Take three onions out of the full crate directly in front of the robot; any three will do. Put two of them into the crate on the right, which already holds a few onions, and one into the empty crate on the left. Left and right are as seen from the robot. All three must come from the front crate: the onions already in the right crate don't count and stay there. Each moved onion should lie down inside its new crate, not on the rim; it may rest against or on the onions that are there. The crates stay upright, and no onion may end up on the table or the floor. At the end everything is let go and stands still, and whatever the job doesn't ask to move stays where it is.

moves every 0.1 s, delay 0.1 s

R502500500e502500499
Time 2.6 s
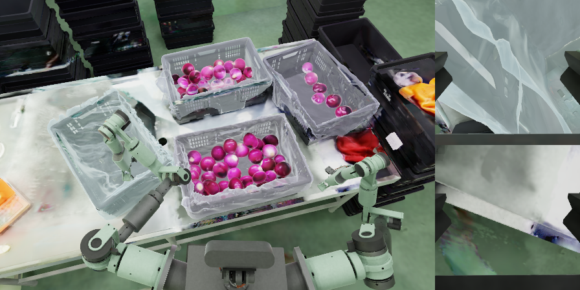C561 R626803370501596527578482559077e658786321 L397787377500600501502499600077e444759358

R507500502e509498495
R513502503501502500500e518495490
R520503503501503501500e526492484
R526504503500504501500e534489479
R531504502500505501500e540483474
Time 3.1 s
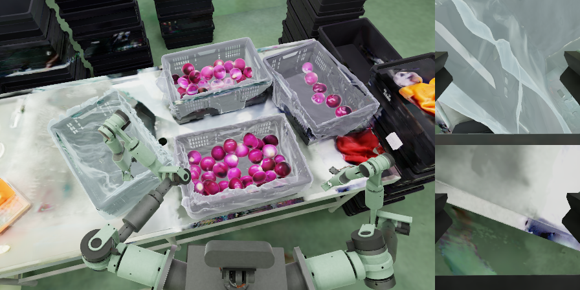C561 R631805370501596527579483558077e664785317 L397787377500600501502499600077e444759358

R534502502501505501500e544478469
R536499501501505502500e546472466
R539495502502506503500e548463463
R540492500501507503500e547455462
R537487501501508503500e543446465
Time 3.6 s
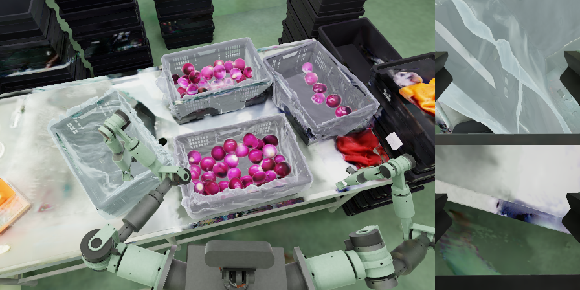C561 R651805371499596528586486549077e689768298 L397787377500600501502499600077e444759358

R534481504502508504500e540438466
R530475507503508505500e534431469
R526469511504509505500e527425475
R520465516504510505500e519420483
R513462522504509505500e510417493
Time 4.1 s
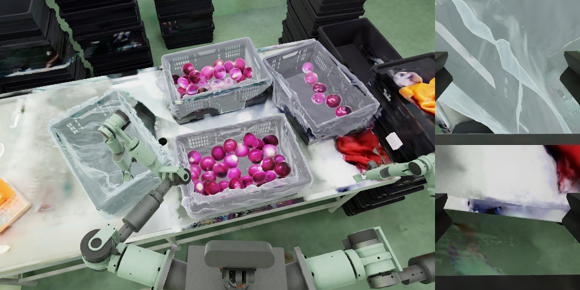C561 R667793375495594534594493533077e706734282 L397787377500600501502499600077e444759358

R505459529505509505500e502417501
R497458535506509505500e494418509
R489459540506508506500e486424516
R483461544506507506500e479430523
R477466546506506505500e474437529
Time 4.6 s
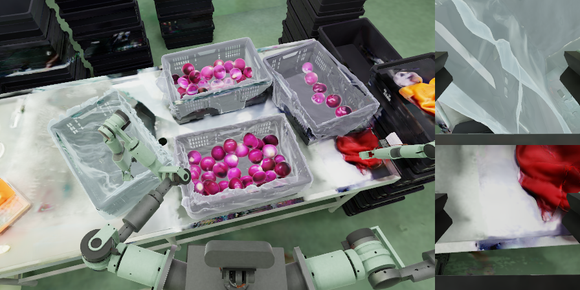C561 R668772393492589545599501516077e704692285 L397787377500600501502499600077e444759358

R469470547506506505500e470446533
R465475547506505506500e468455535
R463479545506503506500e467463535
R464485541504503505500e467470535
R464489537504503505500e469478532
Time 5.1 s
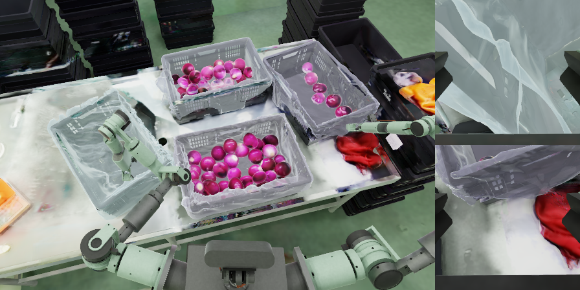C561 R652757419488582556599510507077e690667302 L397787377500600501502499600077e444759358

R468493531504502504500e473483527
R473496524503501504500e478488522
R478497517502501503500e483493516
R487498509e491496509
R494498503e496498504
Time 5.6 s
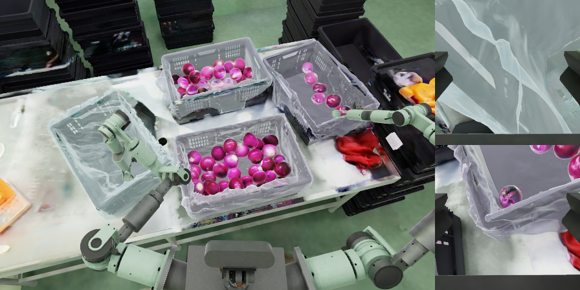C561 R639755433485577561599516504077e678660314 L397787377500600501502499600077e444759358

R497498500
R498499500
R498499500
R498498500
R498498500
R498499500
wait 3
R489499500499499500500e495498504
R458499499496498500500e480493517
R420501494493495500500e462490532
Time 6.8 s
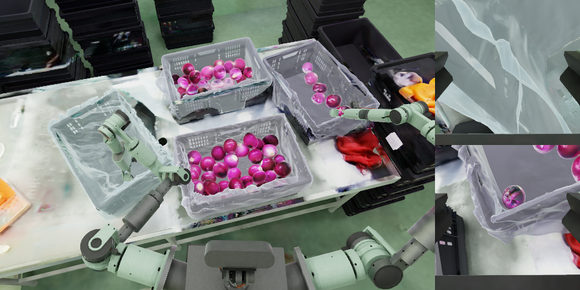C561 R634754434484578560598517504077e674659318 L397787377500600501502499600077e444759358

R392508484490492499500e447490541
R376516472488492498500e435495546
R374523459488492497500e430501545
R388526452488492497500e434507538
R413524454490494498500e446510529
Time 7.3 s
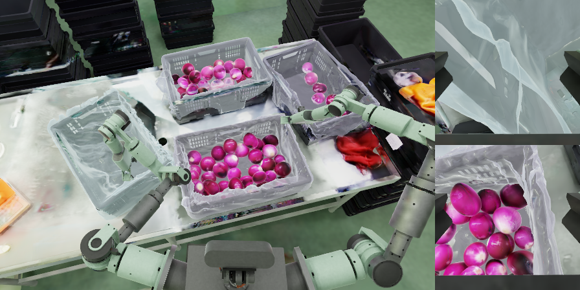C561 R574761422479589541598518511077e647656338 L397787377500600501502499600077e444759358

R448516468494496499500e467508517
R481507488498498499500e487503506
R497502498
hold
hold
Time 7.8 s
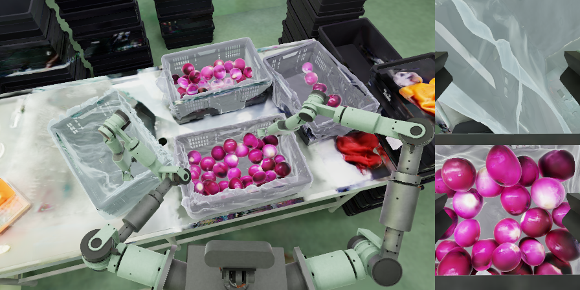C561 R554766411478592533597518515077e633660347 L397787377500600501502499600077e444759358

hold
R498504503500498499500e498504503
R492514511501492498500e494515512
R486529519503486496500e489528521
R484543524503483495500e485540528
R483551524503481495500e484548529
R485556522502482495500e485552526
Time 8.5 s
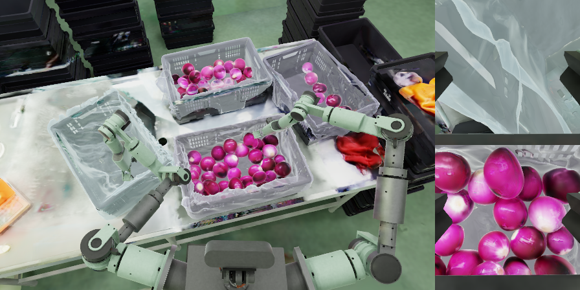C561 R550780421477592532592510537077e629672355 L397787377500600501502499600077e444759358

R489556517501484495500e486551522
R493546512501488496500e489541515
R496530506501493498500e494526508
R499513501e498511503
R500503500
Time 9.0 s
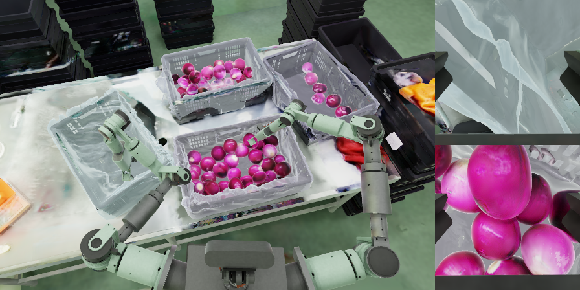C561 R546802428477593529582502557077e624692364 L397787377500600501502499600077e444759358

hold
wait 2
R497504501499500499500
R495509503
R494511503499501499500
R494511502499502498500
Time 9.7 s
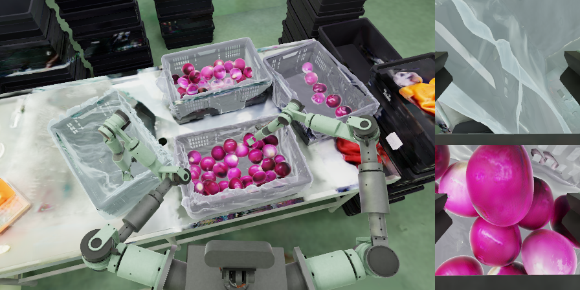C561 R545805429478593529582502557077e622694365 L397787377500600501502499600077e444759358

R493512502
R494511503
R494511503499501499500
R494511503
R495512502
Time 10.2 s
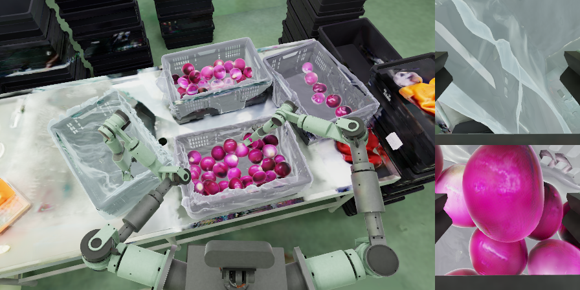C561 R542810431480594528583501555077e616699366 L397787377500600501502499600077e444759358

R497512503
R497512503
R498511503
R499507501
R498506501
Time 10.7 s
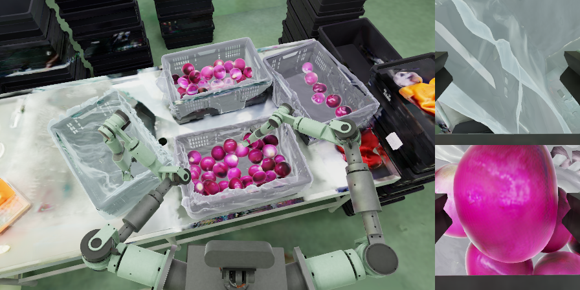C561 R540816433481594528583501555077e613704367 L397787377500600501502499600077e444759358

R498508502
R499508502
R499505501
R499502500
R499501500500500499460
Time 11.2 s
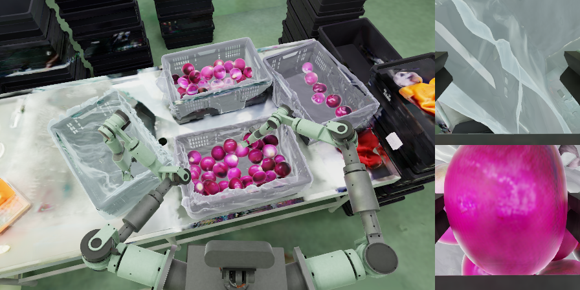C561 R540819434481594528583501555077e611706368 L397787377500600501502499600077e444759358

R500500500500501499460
R501499499500500500460
R501500500500501500460
R501499500500501500460
R501496498
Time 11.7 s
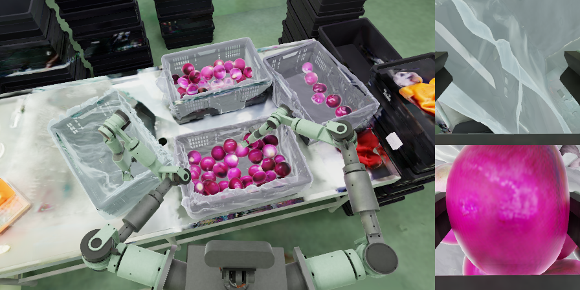C561 R540819433481594528584500555072e611706368 L397787377500600501502499600077e444759358

R501493497
R502489498
R503488497
R503487497
R502487497
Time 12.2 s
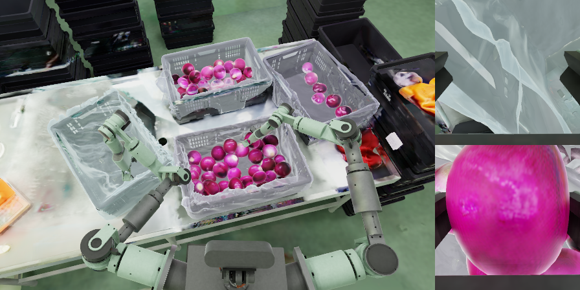C561 R541815432482594528584500555072e613702367 L397787377500600501502499600077e444759358

R502493499
R501498500
hold
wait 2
R511477502499503501490e510484497
R534428504498509503490e535452487
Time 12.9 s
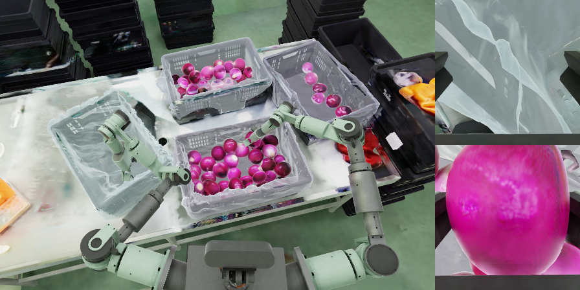C561 R542810431482594527584501554072e616698366 L397787377500600501502499600077e444759358

R549394499498513505490e553433475
R541410494498511505490e546445474
R518460497500505503490e520476487
R503492500
hold
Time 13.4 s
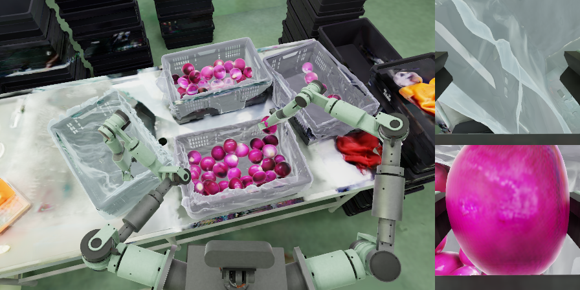C561 R557776429479594528591508541072e632677358 L397787377500600501502499600077e444759358

hold
hold
hold
R507499513501502502490e504505501
R530496547504507506490e519517503
R569495583507514509490e535531503
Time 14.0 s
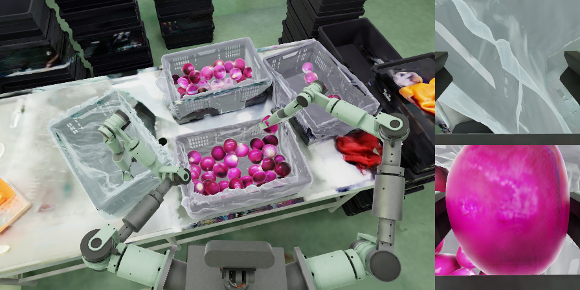C561 R560775434477593530592510539072e635679357 L397787377500600501502499600077e444759358

R612500598510519509490e546539500
R641504589511522506490e548538495
R641508563509520502490e540533492
R599508532505513500490e526520493
R541504511501506500490e509508497
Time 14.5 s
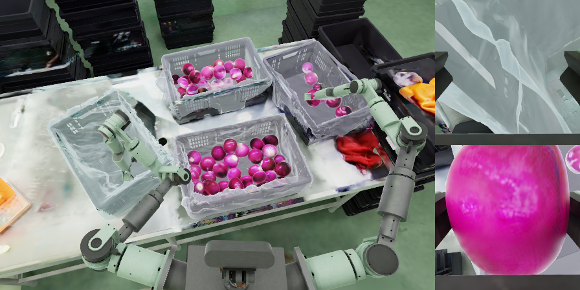C561 R623776474484583553599513509072e654695356 L397787377500600501502499600077e444759358

R506501502
R500500500
hold
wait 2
R500511507501501500490e496507503
R502540522503504498490e482527513
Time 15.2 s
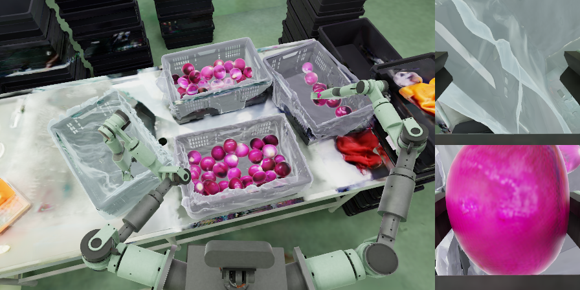C561 R629777476485583554599514507072e654700356 L397787377500600501502499600077e444759358

R505577532504507495490e466552521
R508605529504509494490e456571520
R509613517505508493490e454578512
R506602500503506493490e462570502
R504567494501504496490e475547498
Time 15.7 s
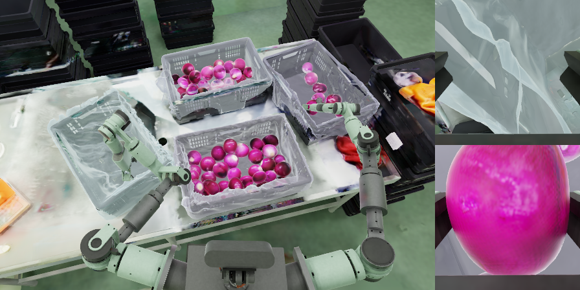C561 R633821489501579562600504494072e638727364 L397787377500600501502499600077e444759358

R501528496e490519498
R499505499
hold
hold
hold
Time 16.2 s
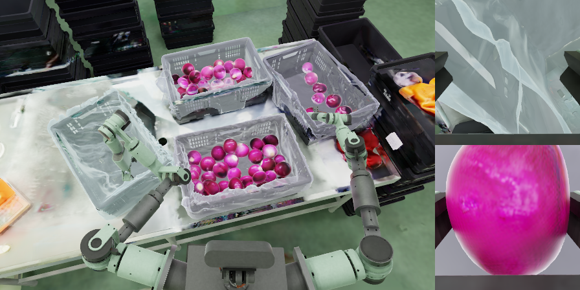C561 R634833488504578562600502491072e633737363 L397787377500600501502499600077e444759358

hold
R500501500500500500514
hold
R500504500
R501507500
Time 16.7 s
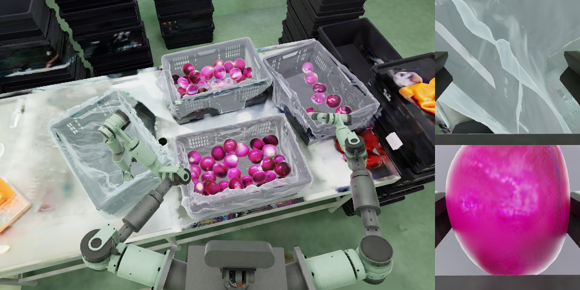C561 R635833488504578563600501491073e632738363 L397787377500600501502499600077e444759358

R500507500
R500508500
R499504499
R498501498
R499496495
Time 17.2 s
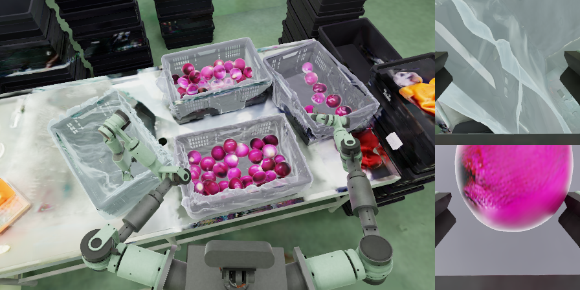C561 R634836488504578563600502491073e630740363 L397787377500600501502499600077e444759358

R501491493
R503488497
R501488500
R500487502
R500487503
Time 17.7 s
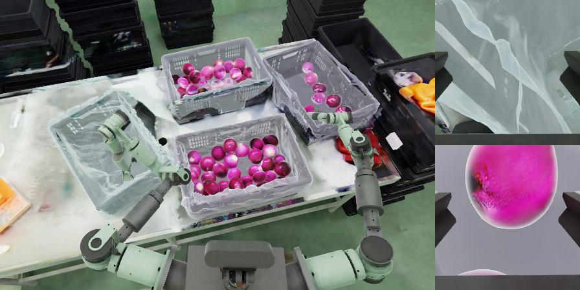C561 R634830487504578563600502491073e637733363 L397787377500600501502499600077e444759358

R501493502
hold
hold
hold
R499495500e500496501
R495481499498504503500e500485502
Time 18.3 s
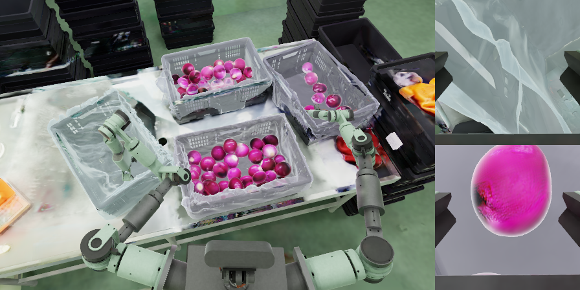C561 R634827487504578563600502491073e638729363 L397787377500600501502499600077e444759358

R491462498495508506500e498473504
R490445495493511508500e497461504
R490430490492514509500e498451502
R493422483492517508500e499447498
R497416477492519507500e500444495
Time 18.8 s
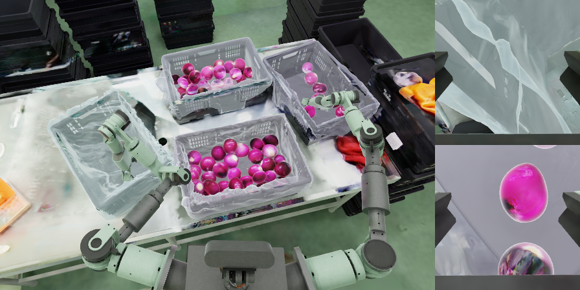C561 R629801483505585552594514469073e637712364 L397787377500600501502499600077e444759358

R501417472493519506500e501446491
R504422468494518504500e502450489
R506432470495516503500e502459488
R506449474496513502500e501469490
R504470484498508501500e501482493
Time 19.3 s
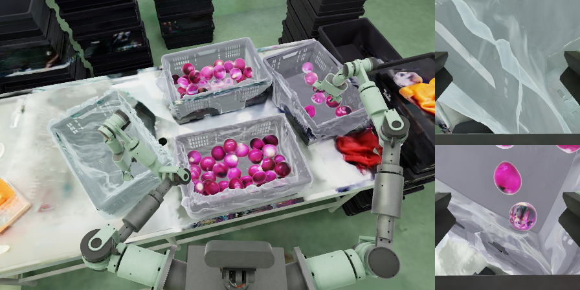C561 R630763467512591539577517438073e638687360 L397787377500600501502499600077e444759358

R501488494e501493497
R500498500
hold
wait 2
R489504497499500501500e497500501
R460516487496499501500e484502505
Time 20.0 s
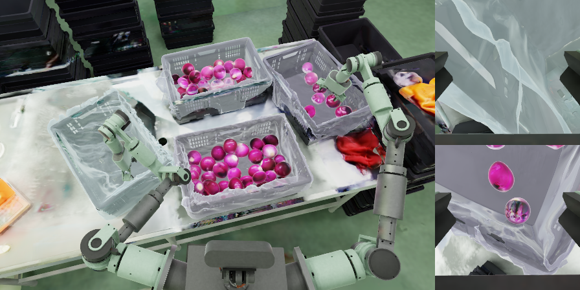C561 R631758464513592537573516434073e636684359 L397787377500600501502499600077e444759358

R425532471491497501500e466506509
R401545453486496500500e450510512
R388554433483496497500e437514511
R388558414482497495500e431517507
R397557400481497492500e429518501
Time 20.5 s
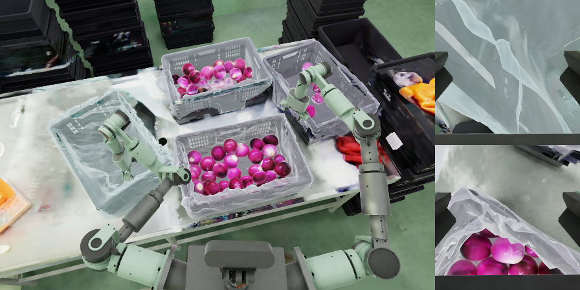C561 R584779441512598516575501434073e615688363 L397787377500600501502499600077e444759358

R415552391482497489500e430520496
R434544392485497488500e437519491
R454533406488497489500e448516489
R472523428491497490500e460514489
R485513457495498494500e476509493
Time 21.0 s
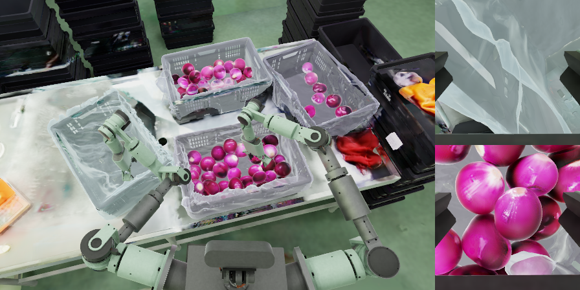C561 R546802389530595488574469441073e584697362 L397787377500600501502499600077e444759358

R495505484e492503497
R500501498
hold
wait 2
R502505499502500502500
R505509498504501503500
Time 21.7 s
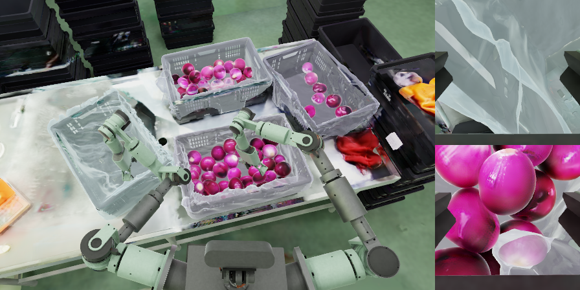C561 R543805382533593486574465442073e579699361 L397787377500600501502499600077e444759358

R507510498504501504500
R506510500504501505500
R506510500504501504500
R506510499505501504500
R505510499503500502500
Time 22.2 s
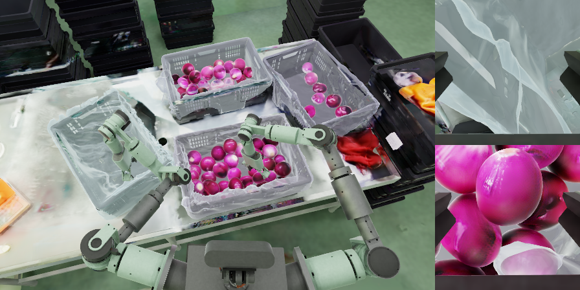C561 R546810381526596493575476438073e588695363 L397787377500600501502499600077e444759358

R504510500
R503511500
R503512500
R503512500
R503511499
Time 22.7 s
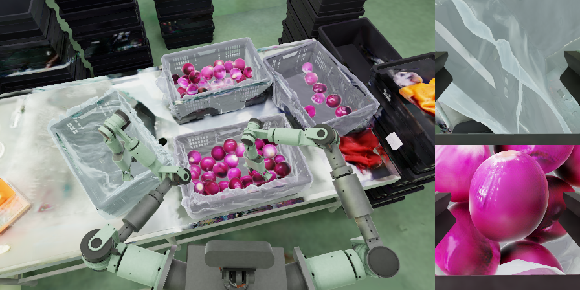C561 R548816381525597495575478438073e591696364 L397787377500600501502499600077e444759358

R502506499
R501506500
R502508500
R502508499
R501504500
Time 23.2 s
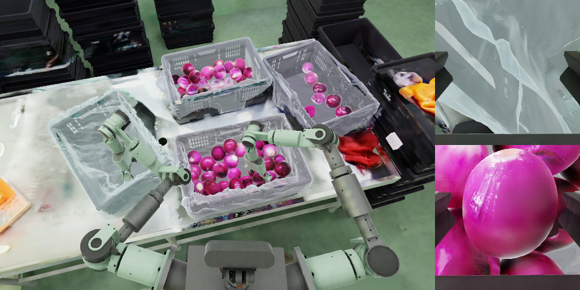C561 R549820381525597495575478438073e591699364 L397787377500600501502499600077e444759358

R501503500
R500502500500500500460
R500500500500500500460
R500500500500500500460
R500500500500500500460
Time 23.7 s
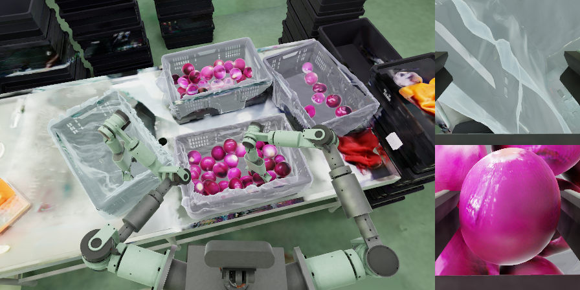C561 R550821381525597495575478438063e591700364 L397787377500600501502499600077e444759358

R500500500500500500460
R500500500500500500460
R499496500
R498492500
R497489500
R497488500
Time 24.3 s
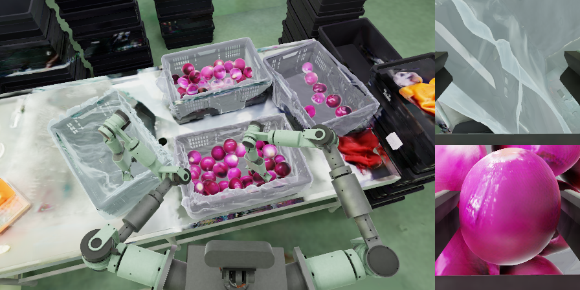C561 R550820381525597495575477438063e591699364 L397787377500600501502499600077e444759358

R497487501
R496486501
R498492500
hold
hold
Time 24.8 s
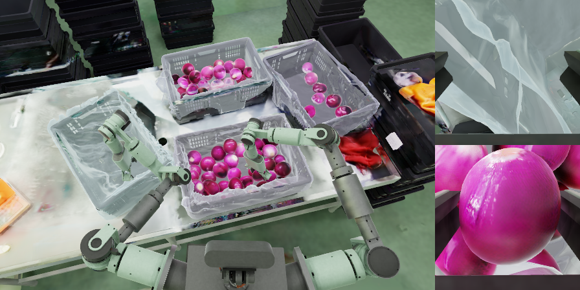C561 R549814381526597496575477438063e591695363 L397787377500600501502499600077e444759358

hold
R501498504e503499501
R505491515500500502490e509496501
R511482530501499504490e518490502
R518472543501499505490e525486502
R524464551502500506490e530484501
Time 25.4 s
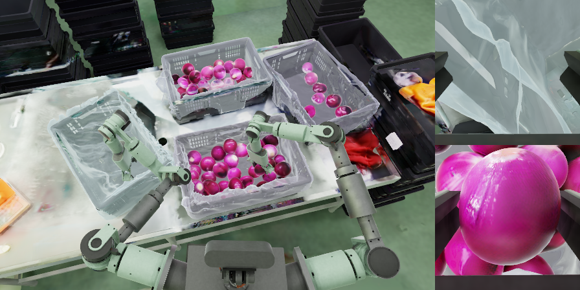C561 R552809390522598496577480439063e596692364 L397787377500600501502499600077e444759358

R531457557503499507490e535482499
R539450560503498507490e538480498
R546446559504499508490e541480495
R551443556505498509490e545480493
R554442551506497509490e544482491
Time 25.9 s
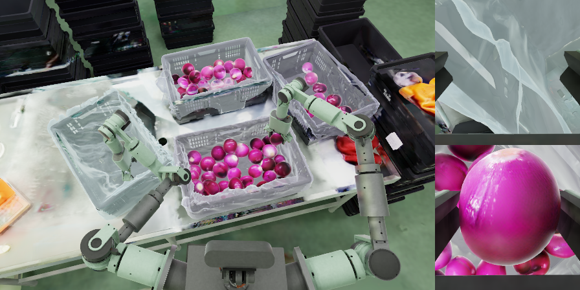C561 R573783420508600503582495443063e615683362 L397787377500600501502499600077e444759358

R556444544507498509490e542483489
R555448536507498508490e539486488
R552454528506498507490e534489488
R544463520505498506490e527492490
R533473515505499504490e521494492
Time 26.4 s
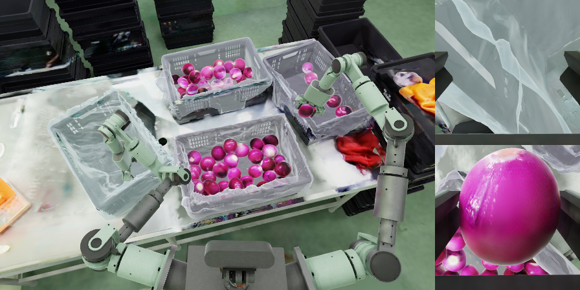C561 R600758439495599514584512448063e634676356 L397787377500600501502499600077e444759358

R520485508503500502490e513496495
R508494503e505498498
hold
hold
hold
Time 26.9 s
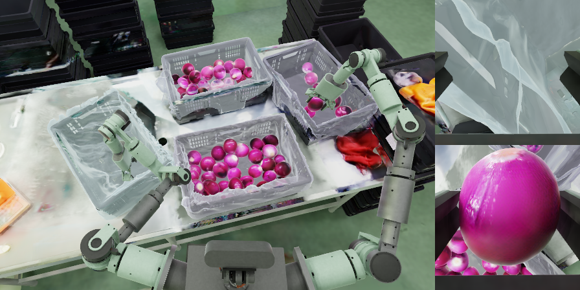C561 R609750442491598519584517449063e640675354 L397787377500600501502499600077e444759358

hold
R502505503500499500490e500503501
R509519513502497498490e497510506
R518538525504496495490e494519511
R527555533504494492490e490529515
R536567538505491488490e488538518
R543577539506489485490e489545518
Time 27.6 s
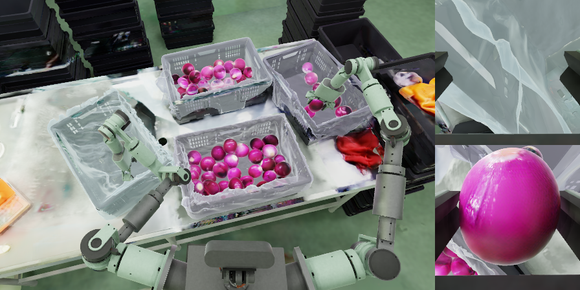C561 R618768454498597524590512459063e637684359 L397787377500600501502499600077e444759358

R549581538507486483490e489551516
R553581536507483481490e490555513
R552576530505482480490e489557510
R549569525505481479490e490557506
R540563518504481479490e493552502
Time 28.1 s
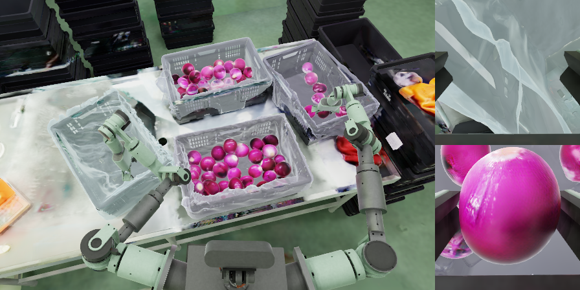C561 R646808473521590538598482489063e631712366 L397787377500600501502499600077e444759358

R532551515503482481490e493548499
R523542509502484485490e495540497
R515531506501488488490e497528497
R508517503500493493490e496517498
R503506501500497498490e501503500
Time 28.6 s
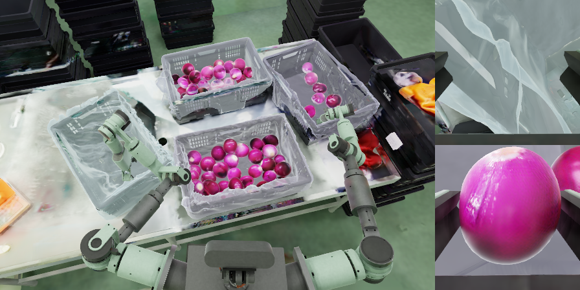C561 R660830479534580550588454515063e628733365 L397787377500600501502499600077e444759358

hold
hold
hold
hold
R500500500500500500514
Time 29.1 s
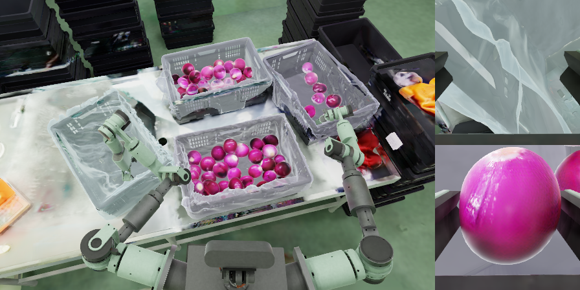C561 R660831479533580550587453516063e628734366 L397787377500600501502499600077e444759358

R500500500500500500513
R499499499500500500512
R499498498500500500507
R501492500
R501488502
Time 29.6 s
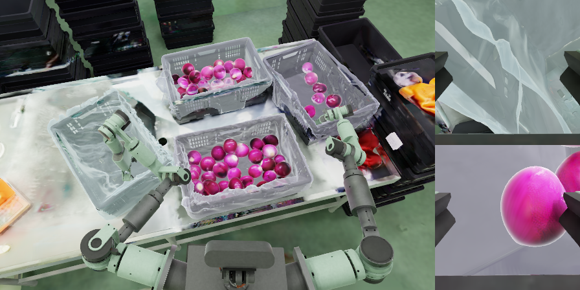C561 R659830479533580550587454516074e629731366 L397787377500600501502499600077e444759358

R501487502
R502487502
R502492502
R501498500
hold
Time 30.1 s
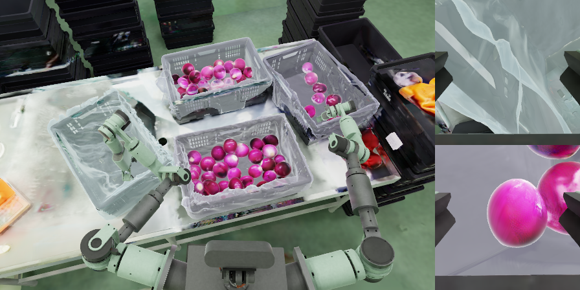C561 R660824480533580551587453516074e630727366 L397787377500600501502499600077e444759358

hold
hold
hold
R494472512502501500500e496488502
R482408534506501503500e489463504
R470362543510499505500e488444502
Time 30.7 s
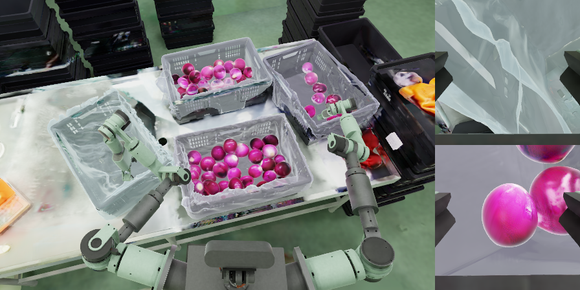C561 R659815484533579551587454515074e629724367 L397787377500600501502499600077e444759358

R472385529508499505500e491452499
R488448512504499503500e495482499
R497492501
hold
Re497504501
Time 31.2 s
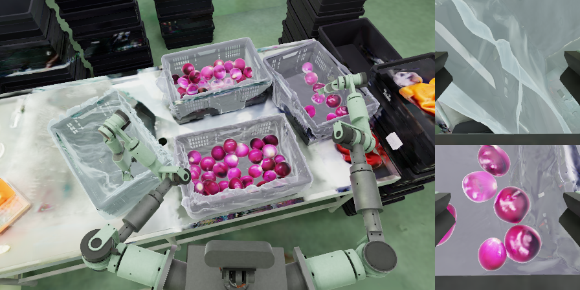C561 R650779494528576559590457512074e626708367 L397787377500600501502499600077e444759358

Re497505501
hold
hold
hold
hold
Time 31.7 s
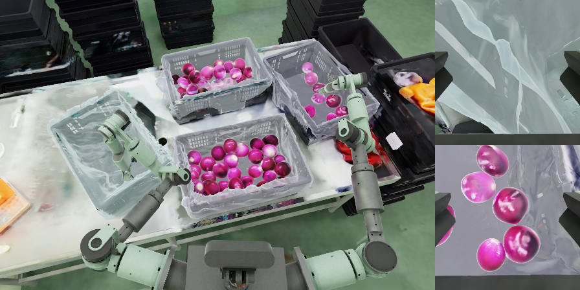C561 R651778494528575560589457512074e626708367 L397787377500600501502499600077e444759358

hold
hold
hold
hold
Re495506501 L500499503e500500500
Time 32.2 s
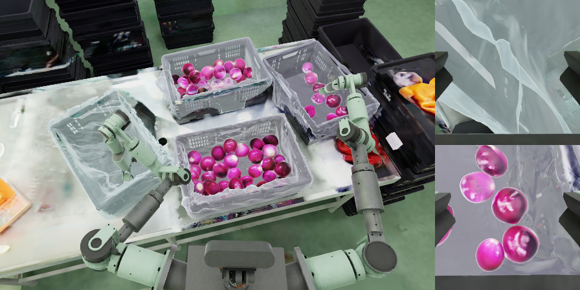C561 R651778494529575560589457512074e626708367 L397787377500600501502499600077e444759358

Re495506501 L499496510502502502500e498500501
Re495505501 L500491519505505503500e498500501
Re495504501 L501487527506508504500e496499502
Re496503502 L503483533507510506500e494499502
R502498500e495503502 L507479538509512506500e494499503
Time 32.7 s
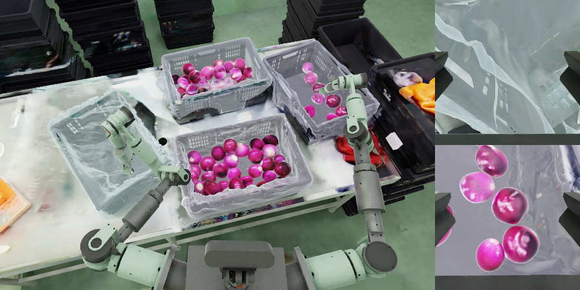C561 R651778494529575560589457511074e626709367 L398782386496600509511492599077e443759359

Re495503502 L512477541509513506500e493498503
Re495503502 L518476541507514507500e492497503
Re495503502 L524477539506516508500e492497503
Re495503502 L529479535505517507500e493497503
Re495503502 L533484530503517507500e492497503
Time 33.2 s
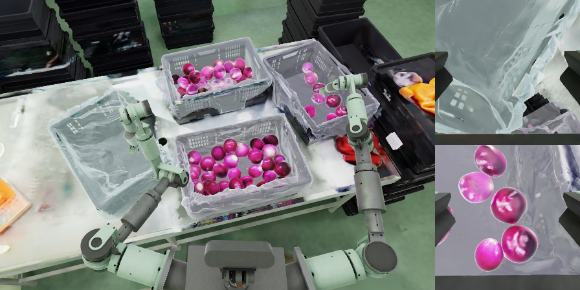C561 R651778494529575560589457511074e626708367 L408770407488596525538481590077e439757361

Re495503502 L536488525502517507500e492498503
Re495503502 L537494518499515507500e493497503
Re495503502 L536499513497514507500e494496503
Re495503502 L534504507496513506500e494497502
Re495503502 L531507502496511506500e495498502
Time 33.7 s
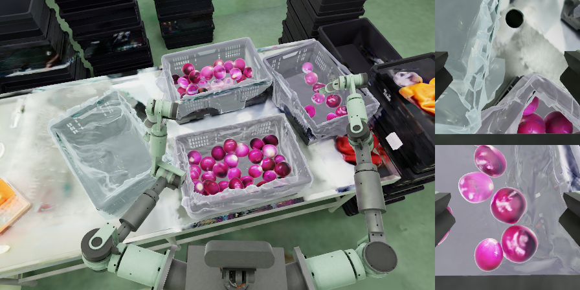C561 R651778494529575560589457511074e626708367 L428766418484594529564488575077e435756362

Re495503502 L526509499495509505500e496498501
Re495503502 L520510497494508504500e496497502
Re495503502 L515510496495506504500e497498501
Re495503502 L511508496497504503500e498499500
Re495503502 L506505498498502502500e499499500
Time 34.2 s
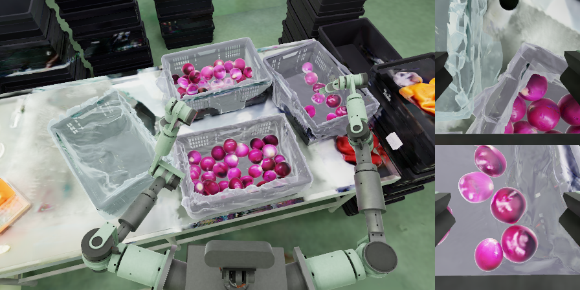C561 R651778494529575560589457511074e626708367 L439770416480595523575500566077e433755363

Re495503502 L502502499e500499500
Re495503502 L501500500
Re495503502
Re495503502
Re495503502
Re492505501 L503499503501502500500e499499500
Re492505501 L516496511503508500500e500497501
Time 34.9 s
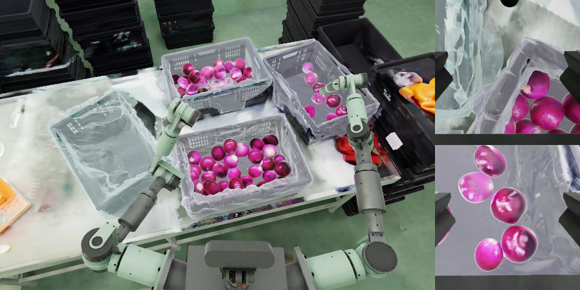C561 R651778494529575560589457511074e626708367 L441771416479595523576502565077e433754363

Re492505501 L533493520506516500500e500494502
Re492505501 L549491525509524500500e500492503
Re492505501 L566491524509530500500e501491503
Re492505501 L580493517509533500500e502488503
Re492505501 L590498506508536500500e502487503
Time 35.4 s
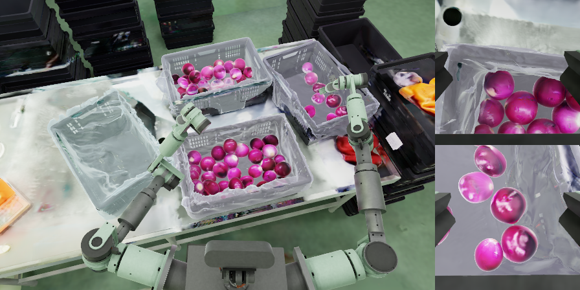C561 R651778494529575560589457511074e626708367 L467768426493591541596495528077e433751364

Re492505501 L596507492505537500500e502486503
Re492505501 L594515479503536501500e503486503
Re492505501 L588523466501535500500e503487502
Re492505501 L577529457498531500500e502489502
Re492505501 L565532454496527500500e504489502
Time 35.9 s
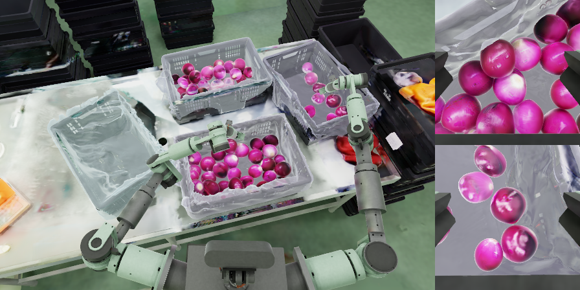C561 R652778494529575560589457511074e626708367 L516776415523588542592495461077e434744366

Re492505501 L550533455495523500500e503491501
Re492505501 L536529459495517499500e502493501
Re492505501 L524522469496512500500e501495501
Re492505501 L513513483497507500500e502496500
Re492505501 L505504494e500499500
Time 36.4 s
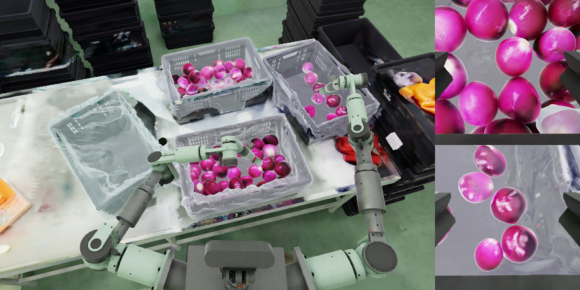C561 R652778494529575560589457511074e626708367 L537790394535591524573490433077e436740366

Re492505501
Re492505501
Re492505501
Re492505501
Re492505501 L502506498501503501500e499499500
Re492505501 L507520496502510502500e497496502
Re492505501 L509537494502516502500e494493503
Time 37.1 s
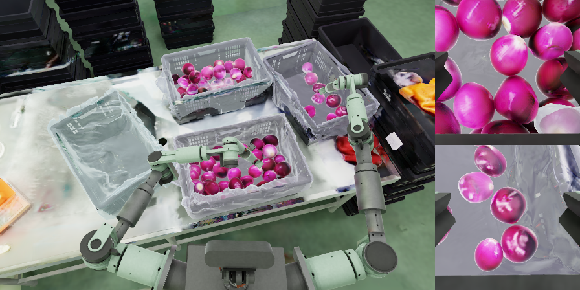C561 R652778494529575560589457511074e626708367 L539793392535591523569491428077e435739367

Re492505501 L506548496501519503500e492491504
Re492505501 L501550499501518503500e493491504
Re492505501 L498541502502513501500e493492503
Re492504501 L496526503501508500500e495496502
Re492505501 L497510503e498498501
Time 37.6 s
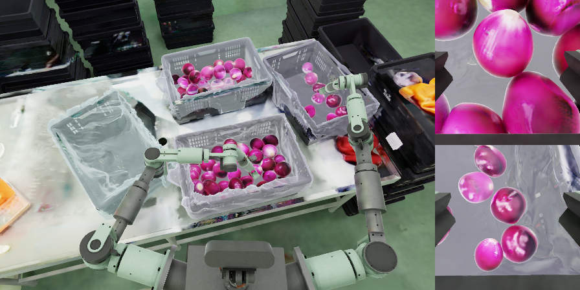C561 R651778494529575560589457511074e626708367 L540816391537592514545496411077e432735368

Re492505501 L499502501
Re492505501
Re492505501
Re492505501
Re492505501 L502505501500500501500
Re492505501 L504510502501500502500
Re492505501 L505511501501500502500
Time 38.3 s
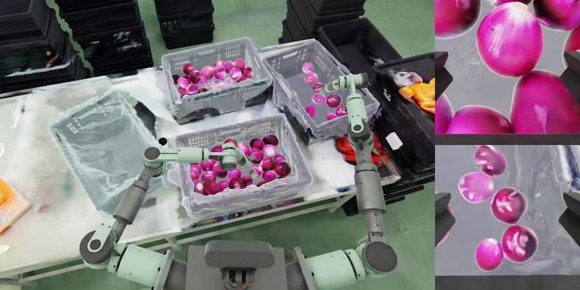C561 R651778494529575560589457511074e626708367 L540819392537592514544496410077e433735368

Re492505501 L506510500500500502500
Re492505501 L505511502
Re492505501 L505511501500500502500
Re492504501 L505511501
Re492505501 L505511501500500502500
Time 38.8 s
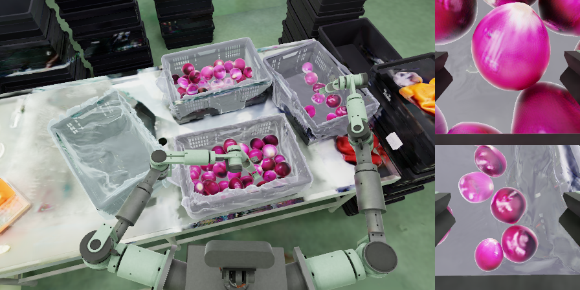C561 R651778494529575560589457511074e626708367 L543824393534593515544498410077e439737366

Re492505501 L505512501
Re492505501 L504511501
Re492505501 L504511500
Re492505501 L504511501
Re492505501 L503507501
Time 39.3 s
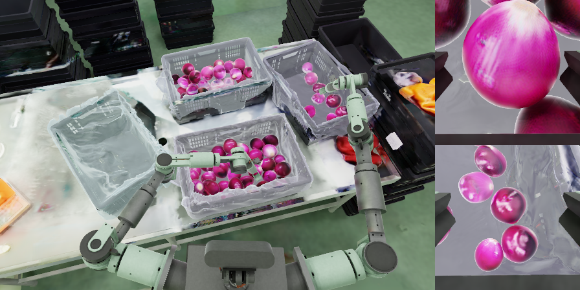C561 R651778494529575560589457511074e626708367 L545830394532593515544499410077e444739363

Re492505501 L502507500
Re492505501 L503508500e505498498
Re492505501 L502507500e505497499
Re492505501 L501504501
Re492505501 L502502501
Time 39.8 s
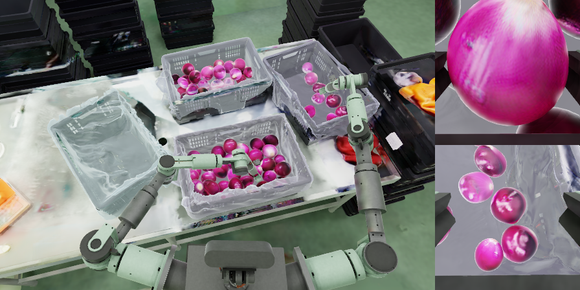C561 R651778494529575560589457511074e626708367 L546834394532594515544499410077e446740362

Re492505501 L501501500500500500460
Re492504501 L500501499500500500460
Re492504501 L500501499500500500460
Re492505501 L500500500500500500460
Re492505501 L500500500500500500460
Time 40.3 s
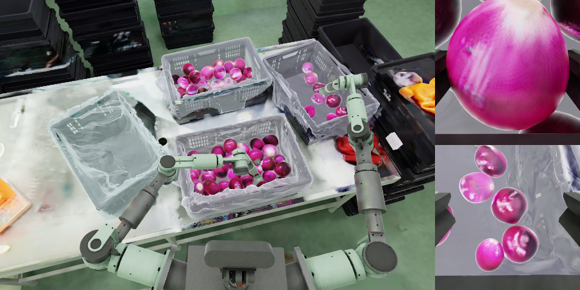C561 R651778494529575560589457511074e626708367 L547834395532594515544499410072e446740362

Re492505501 L499496500
Re492505501 L498492499
Re492505501 L497490498
Re492505501 L495488498
Re492505501 L495487498
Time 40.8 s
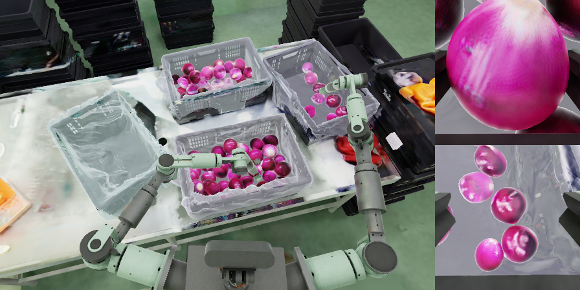C561 R651778494529575560589457511074e626708367 L546831394532593515544499410072e445739363

Re492505501 L496487498
Re492505501 L497493499
Re492505501 L499498500e499494502
Re492505501 Le500494501
Re492505501
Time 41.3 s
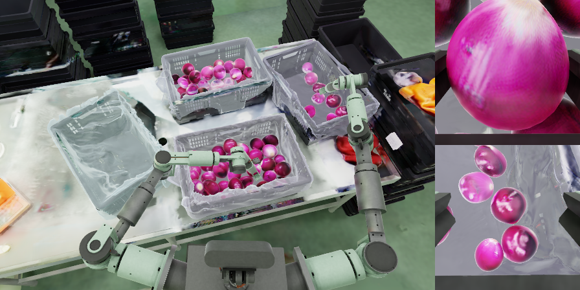C561 R651778494529575560589457511074e626708367 L544827393532594515544499410072e442735365

Re492505501
Re492505501
Re492505501 L494497502e496497502
Re492505501 L477487510499496502490e484489508
Re492505501 L453474519497491504490e470478513
Re492505501 L433459524495489506490e455467517
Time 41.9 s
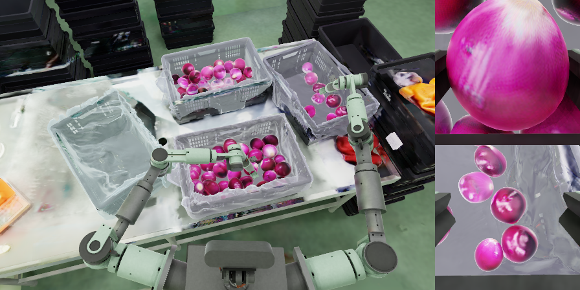C561 R651778494529575560589457511074e626708367 L537824396530594514548498412072e436731367

Re492505501 L417446524494487507490e443459515
Re492504501 L404434518494485506490e431454511
Re492504501 L395426509494485506490e422451504
Re492505501 L393423496494486506490e421451494
Re492505501 L391424485495486506490e419454485
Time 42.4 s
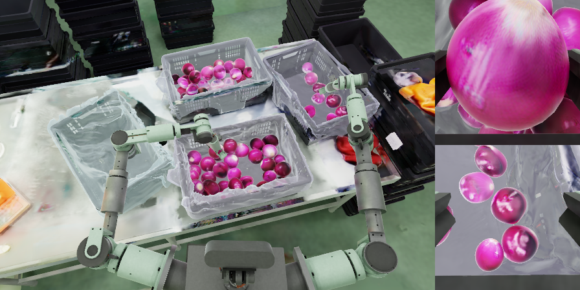C561 R651778494529575560589457511074e626708367 L489791404514599509569497427072e404710373

Re492505501 L394429475496488506490e422460476
Re492505501 L403438467497490506490e429467471
Re492505501 L413449464498492506490e437475468
Re492505501 L428460467498494504490e449483470
Re492505501 L448472473499495503490e462489475
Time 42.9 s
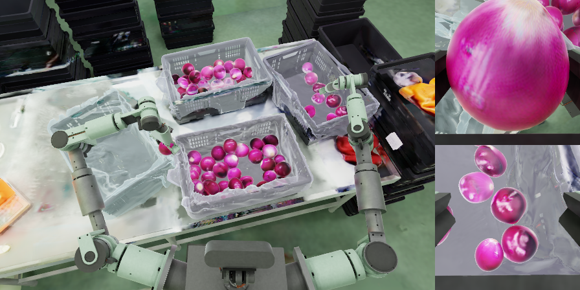C561 R651778494529575560589457511074e626708367 L437759390502600504581501442072e367692362

Re492505501 L471485484500497502490e479495485
Re492504501 L490495494e492498494
Re492505501 L498499499
Re492505501
Re492505501
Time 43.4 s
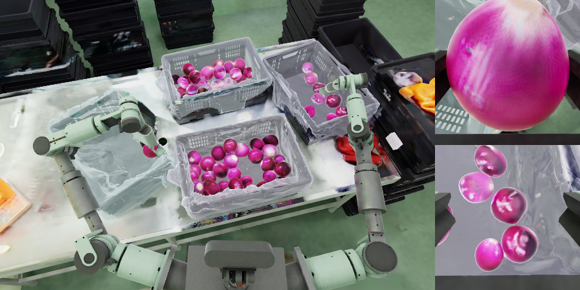C561 R651778494529575560589457511074e626708367 L426753384499600503583503445072e357690355

Re492505501
Re492505501 L498510504499499499490e497505500
Re492505501 L489538514496497498490e490518499
Re492505501 L473574523494496498490e481533496
Re492505501 L454604524493495500490e474544491
Re492505501 L433623514493495502490e470548485
Re492505501 L418626499493496504490e469544479
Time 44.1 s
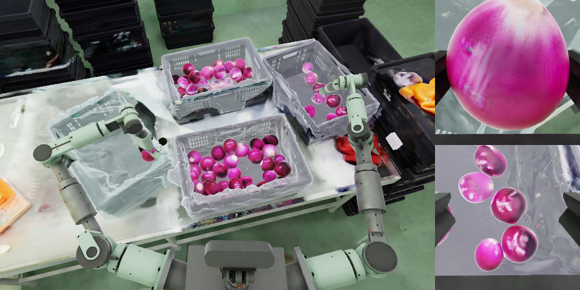C561 R651778494529575560589457511074e626708367 L412788394501600495586497449072e349703353

Re492504501 L411615484494498506490e473537477
Re492505501 L422589474495500506490e477527478
Re492505501 L448554477497501505490e486515485
Re492505501 L480520489e495506494
Re492505501 L497503498
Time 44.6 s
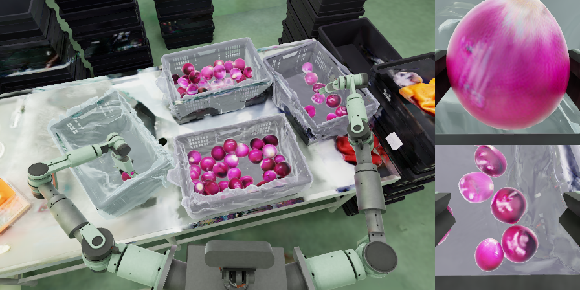C561 R651778494529575560589457511074e626708367 L375833387492599487587501450072e337718344

Re492505501
Re492505501
Re492505501
Re492504501 L500501500499500500514
Re492505501 L500502500
Re492505501 L500505500
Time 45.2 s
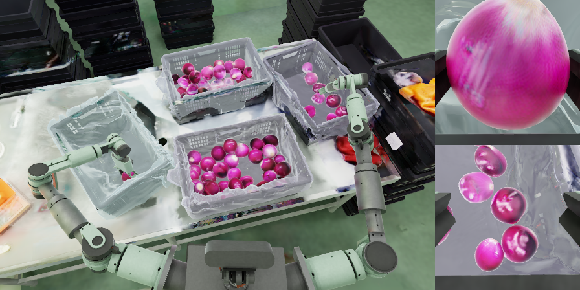C561 R651778494529575560589457511074e626708367 L376833387492599487586500450073e337719344

Re492505501 L499508500
Re492505501 L499510500
Re492505501 L500510500
Re492505501 L500506500
Re492505501 L500501500
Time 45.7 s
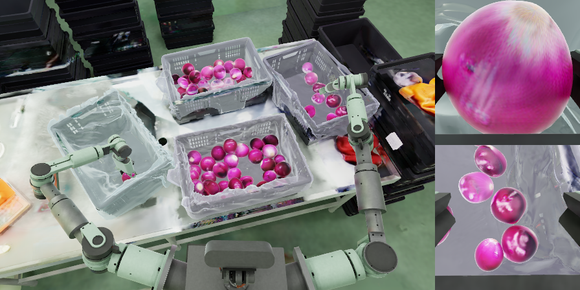C561 R651778494529575560589457511074e626708367 L376837387492599487586500450074e338720344

Re492504501 L500498500
Re492504501 L500493501
Re492505501 L501489502
Re492505501 L501488502
Re492505501 L501487502
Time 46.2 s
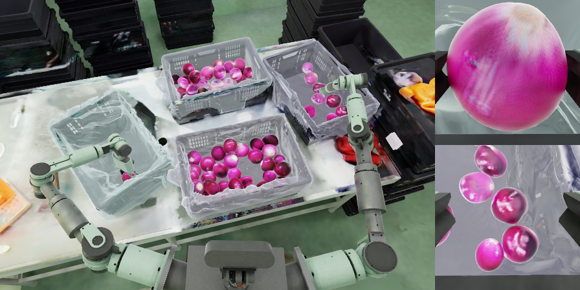C561 R651778494529575560589457511074e626708367 L376835388492599487586500450074e338719344

Re492505501 L501487502
Re492505501 L501487502
Re492505501 L500493501
Re492505501
Re492505501
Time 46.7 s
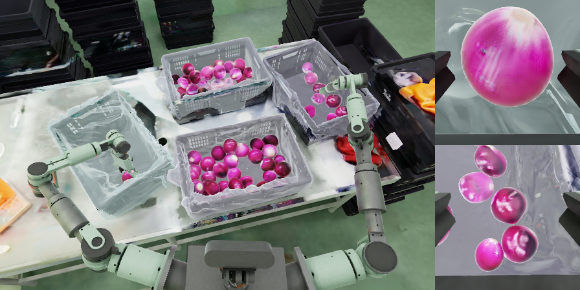C561 R651778494529575560589457511074e626708367 L376829388492599487586500450074e337716343

Re492504501
Re492505501 L502468513503498498500e494489494
Re492505501 L506398533510496492500e483469478
Re492505501 L507350534515498486500e475459465
Re492505501 L504376517513500488500e480471468
Re492505501 L501444503506499495500e491488484
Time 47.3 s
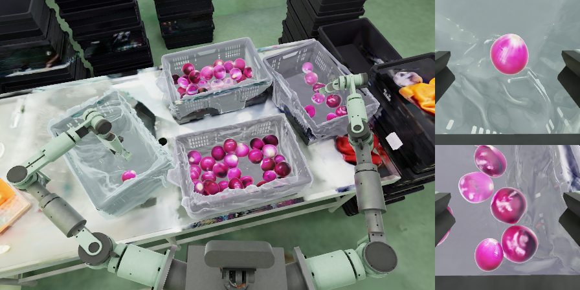C561 R651778494529575560589457511074e626708367 L378787398505600501588496452074e331706336

Re492505501 L500489500
Re492505501
Re492505501
Re492505501
Re492505501
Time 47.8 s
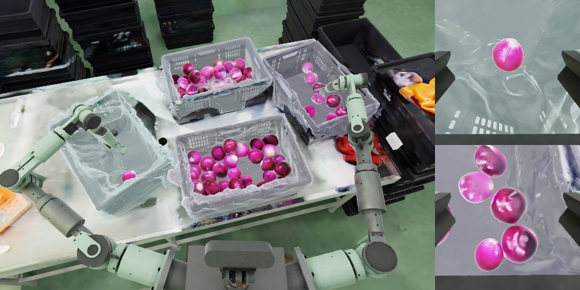C561 R651778494529575560589457511074e626708367 L378778399508600504588495452074e329703332

Re492505501
Re492504501
Re492505501
Re492504501
Re492505501
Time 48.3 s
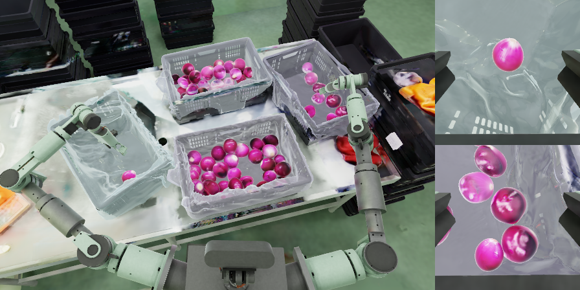C561 R651778494529575560589457511074e626708367 L378778399508600504588495452074e329703332

Re492505501
Re492505501
Re492505501
Re492505501
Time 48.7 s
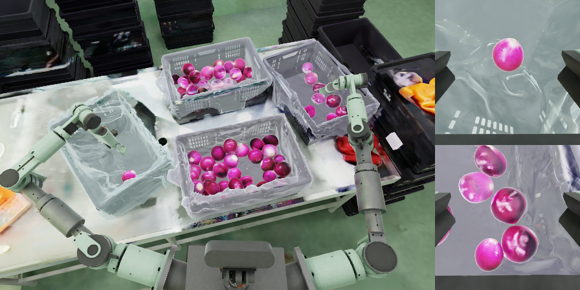C561 R651778494529575560589457511074e626708367 L378778399508600504588495452074e329703332

done
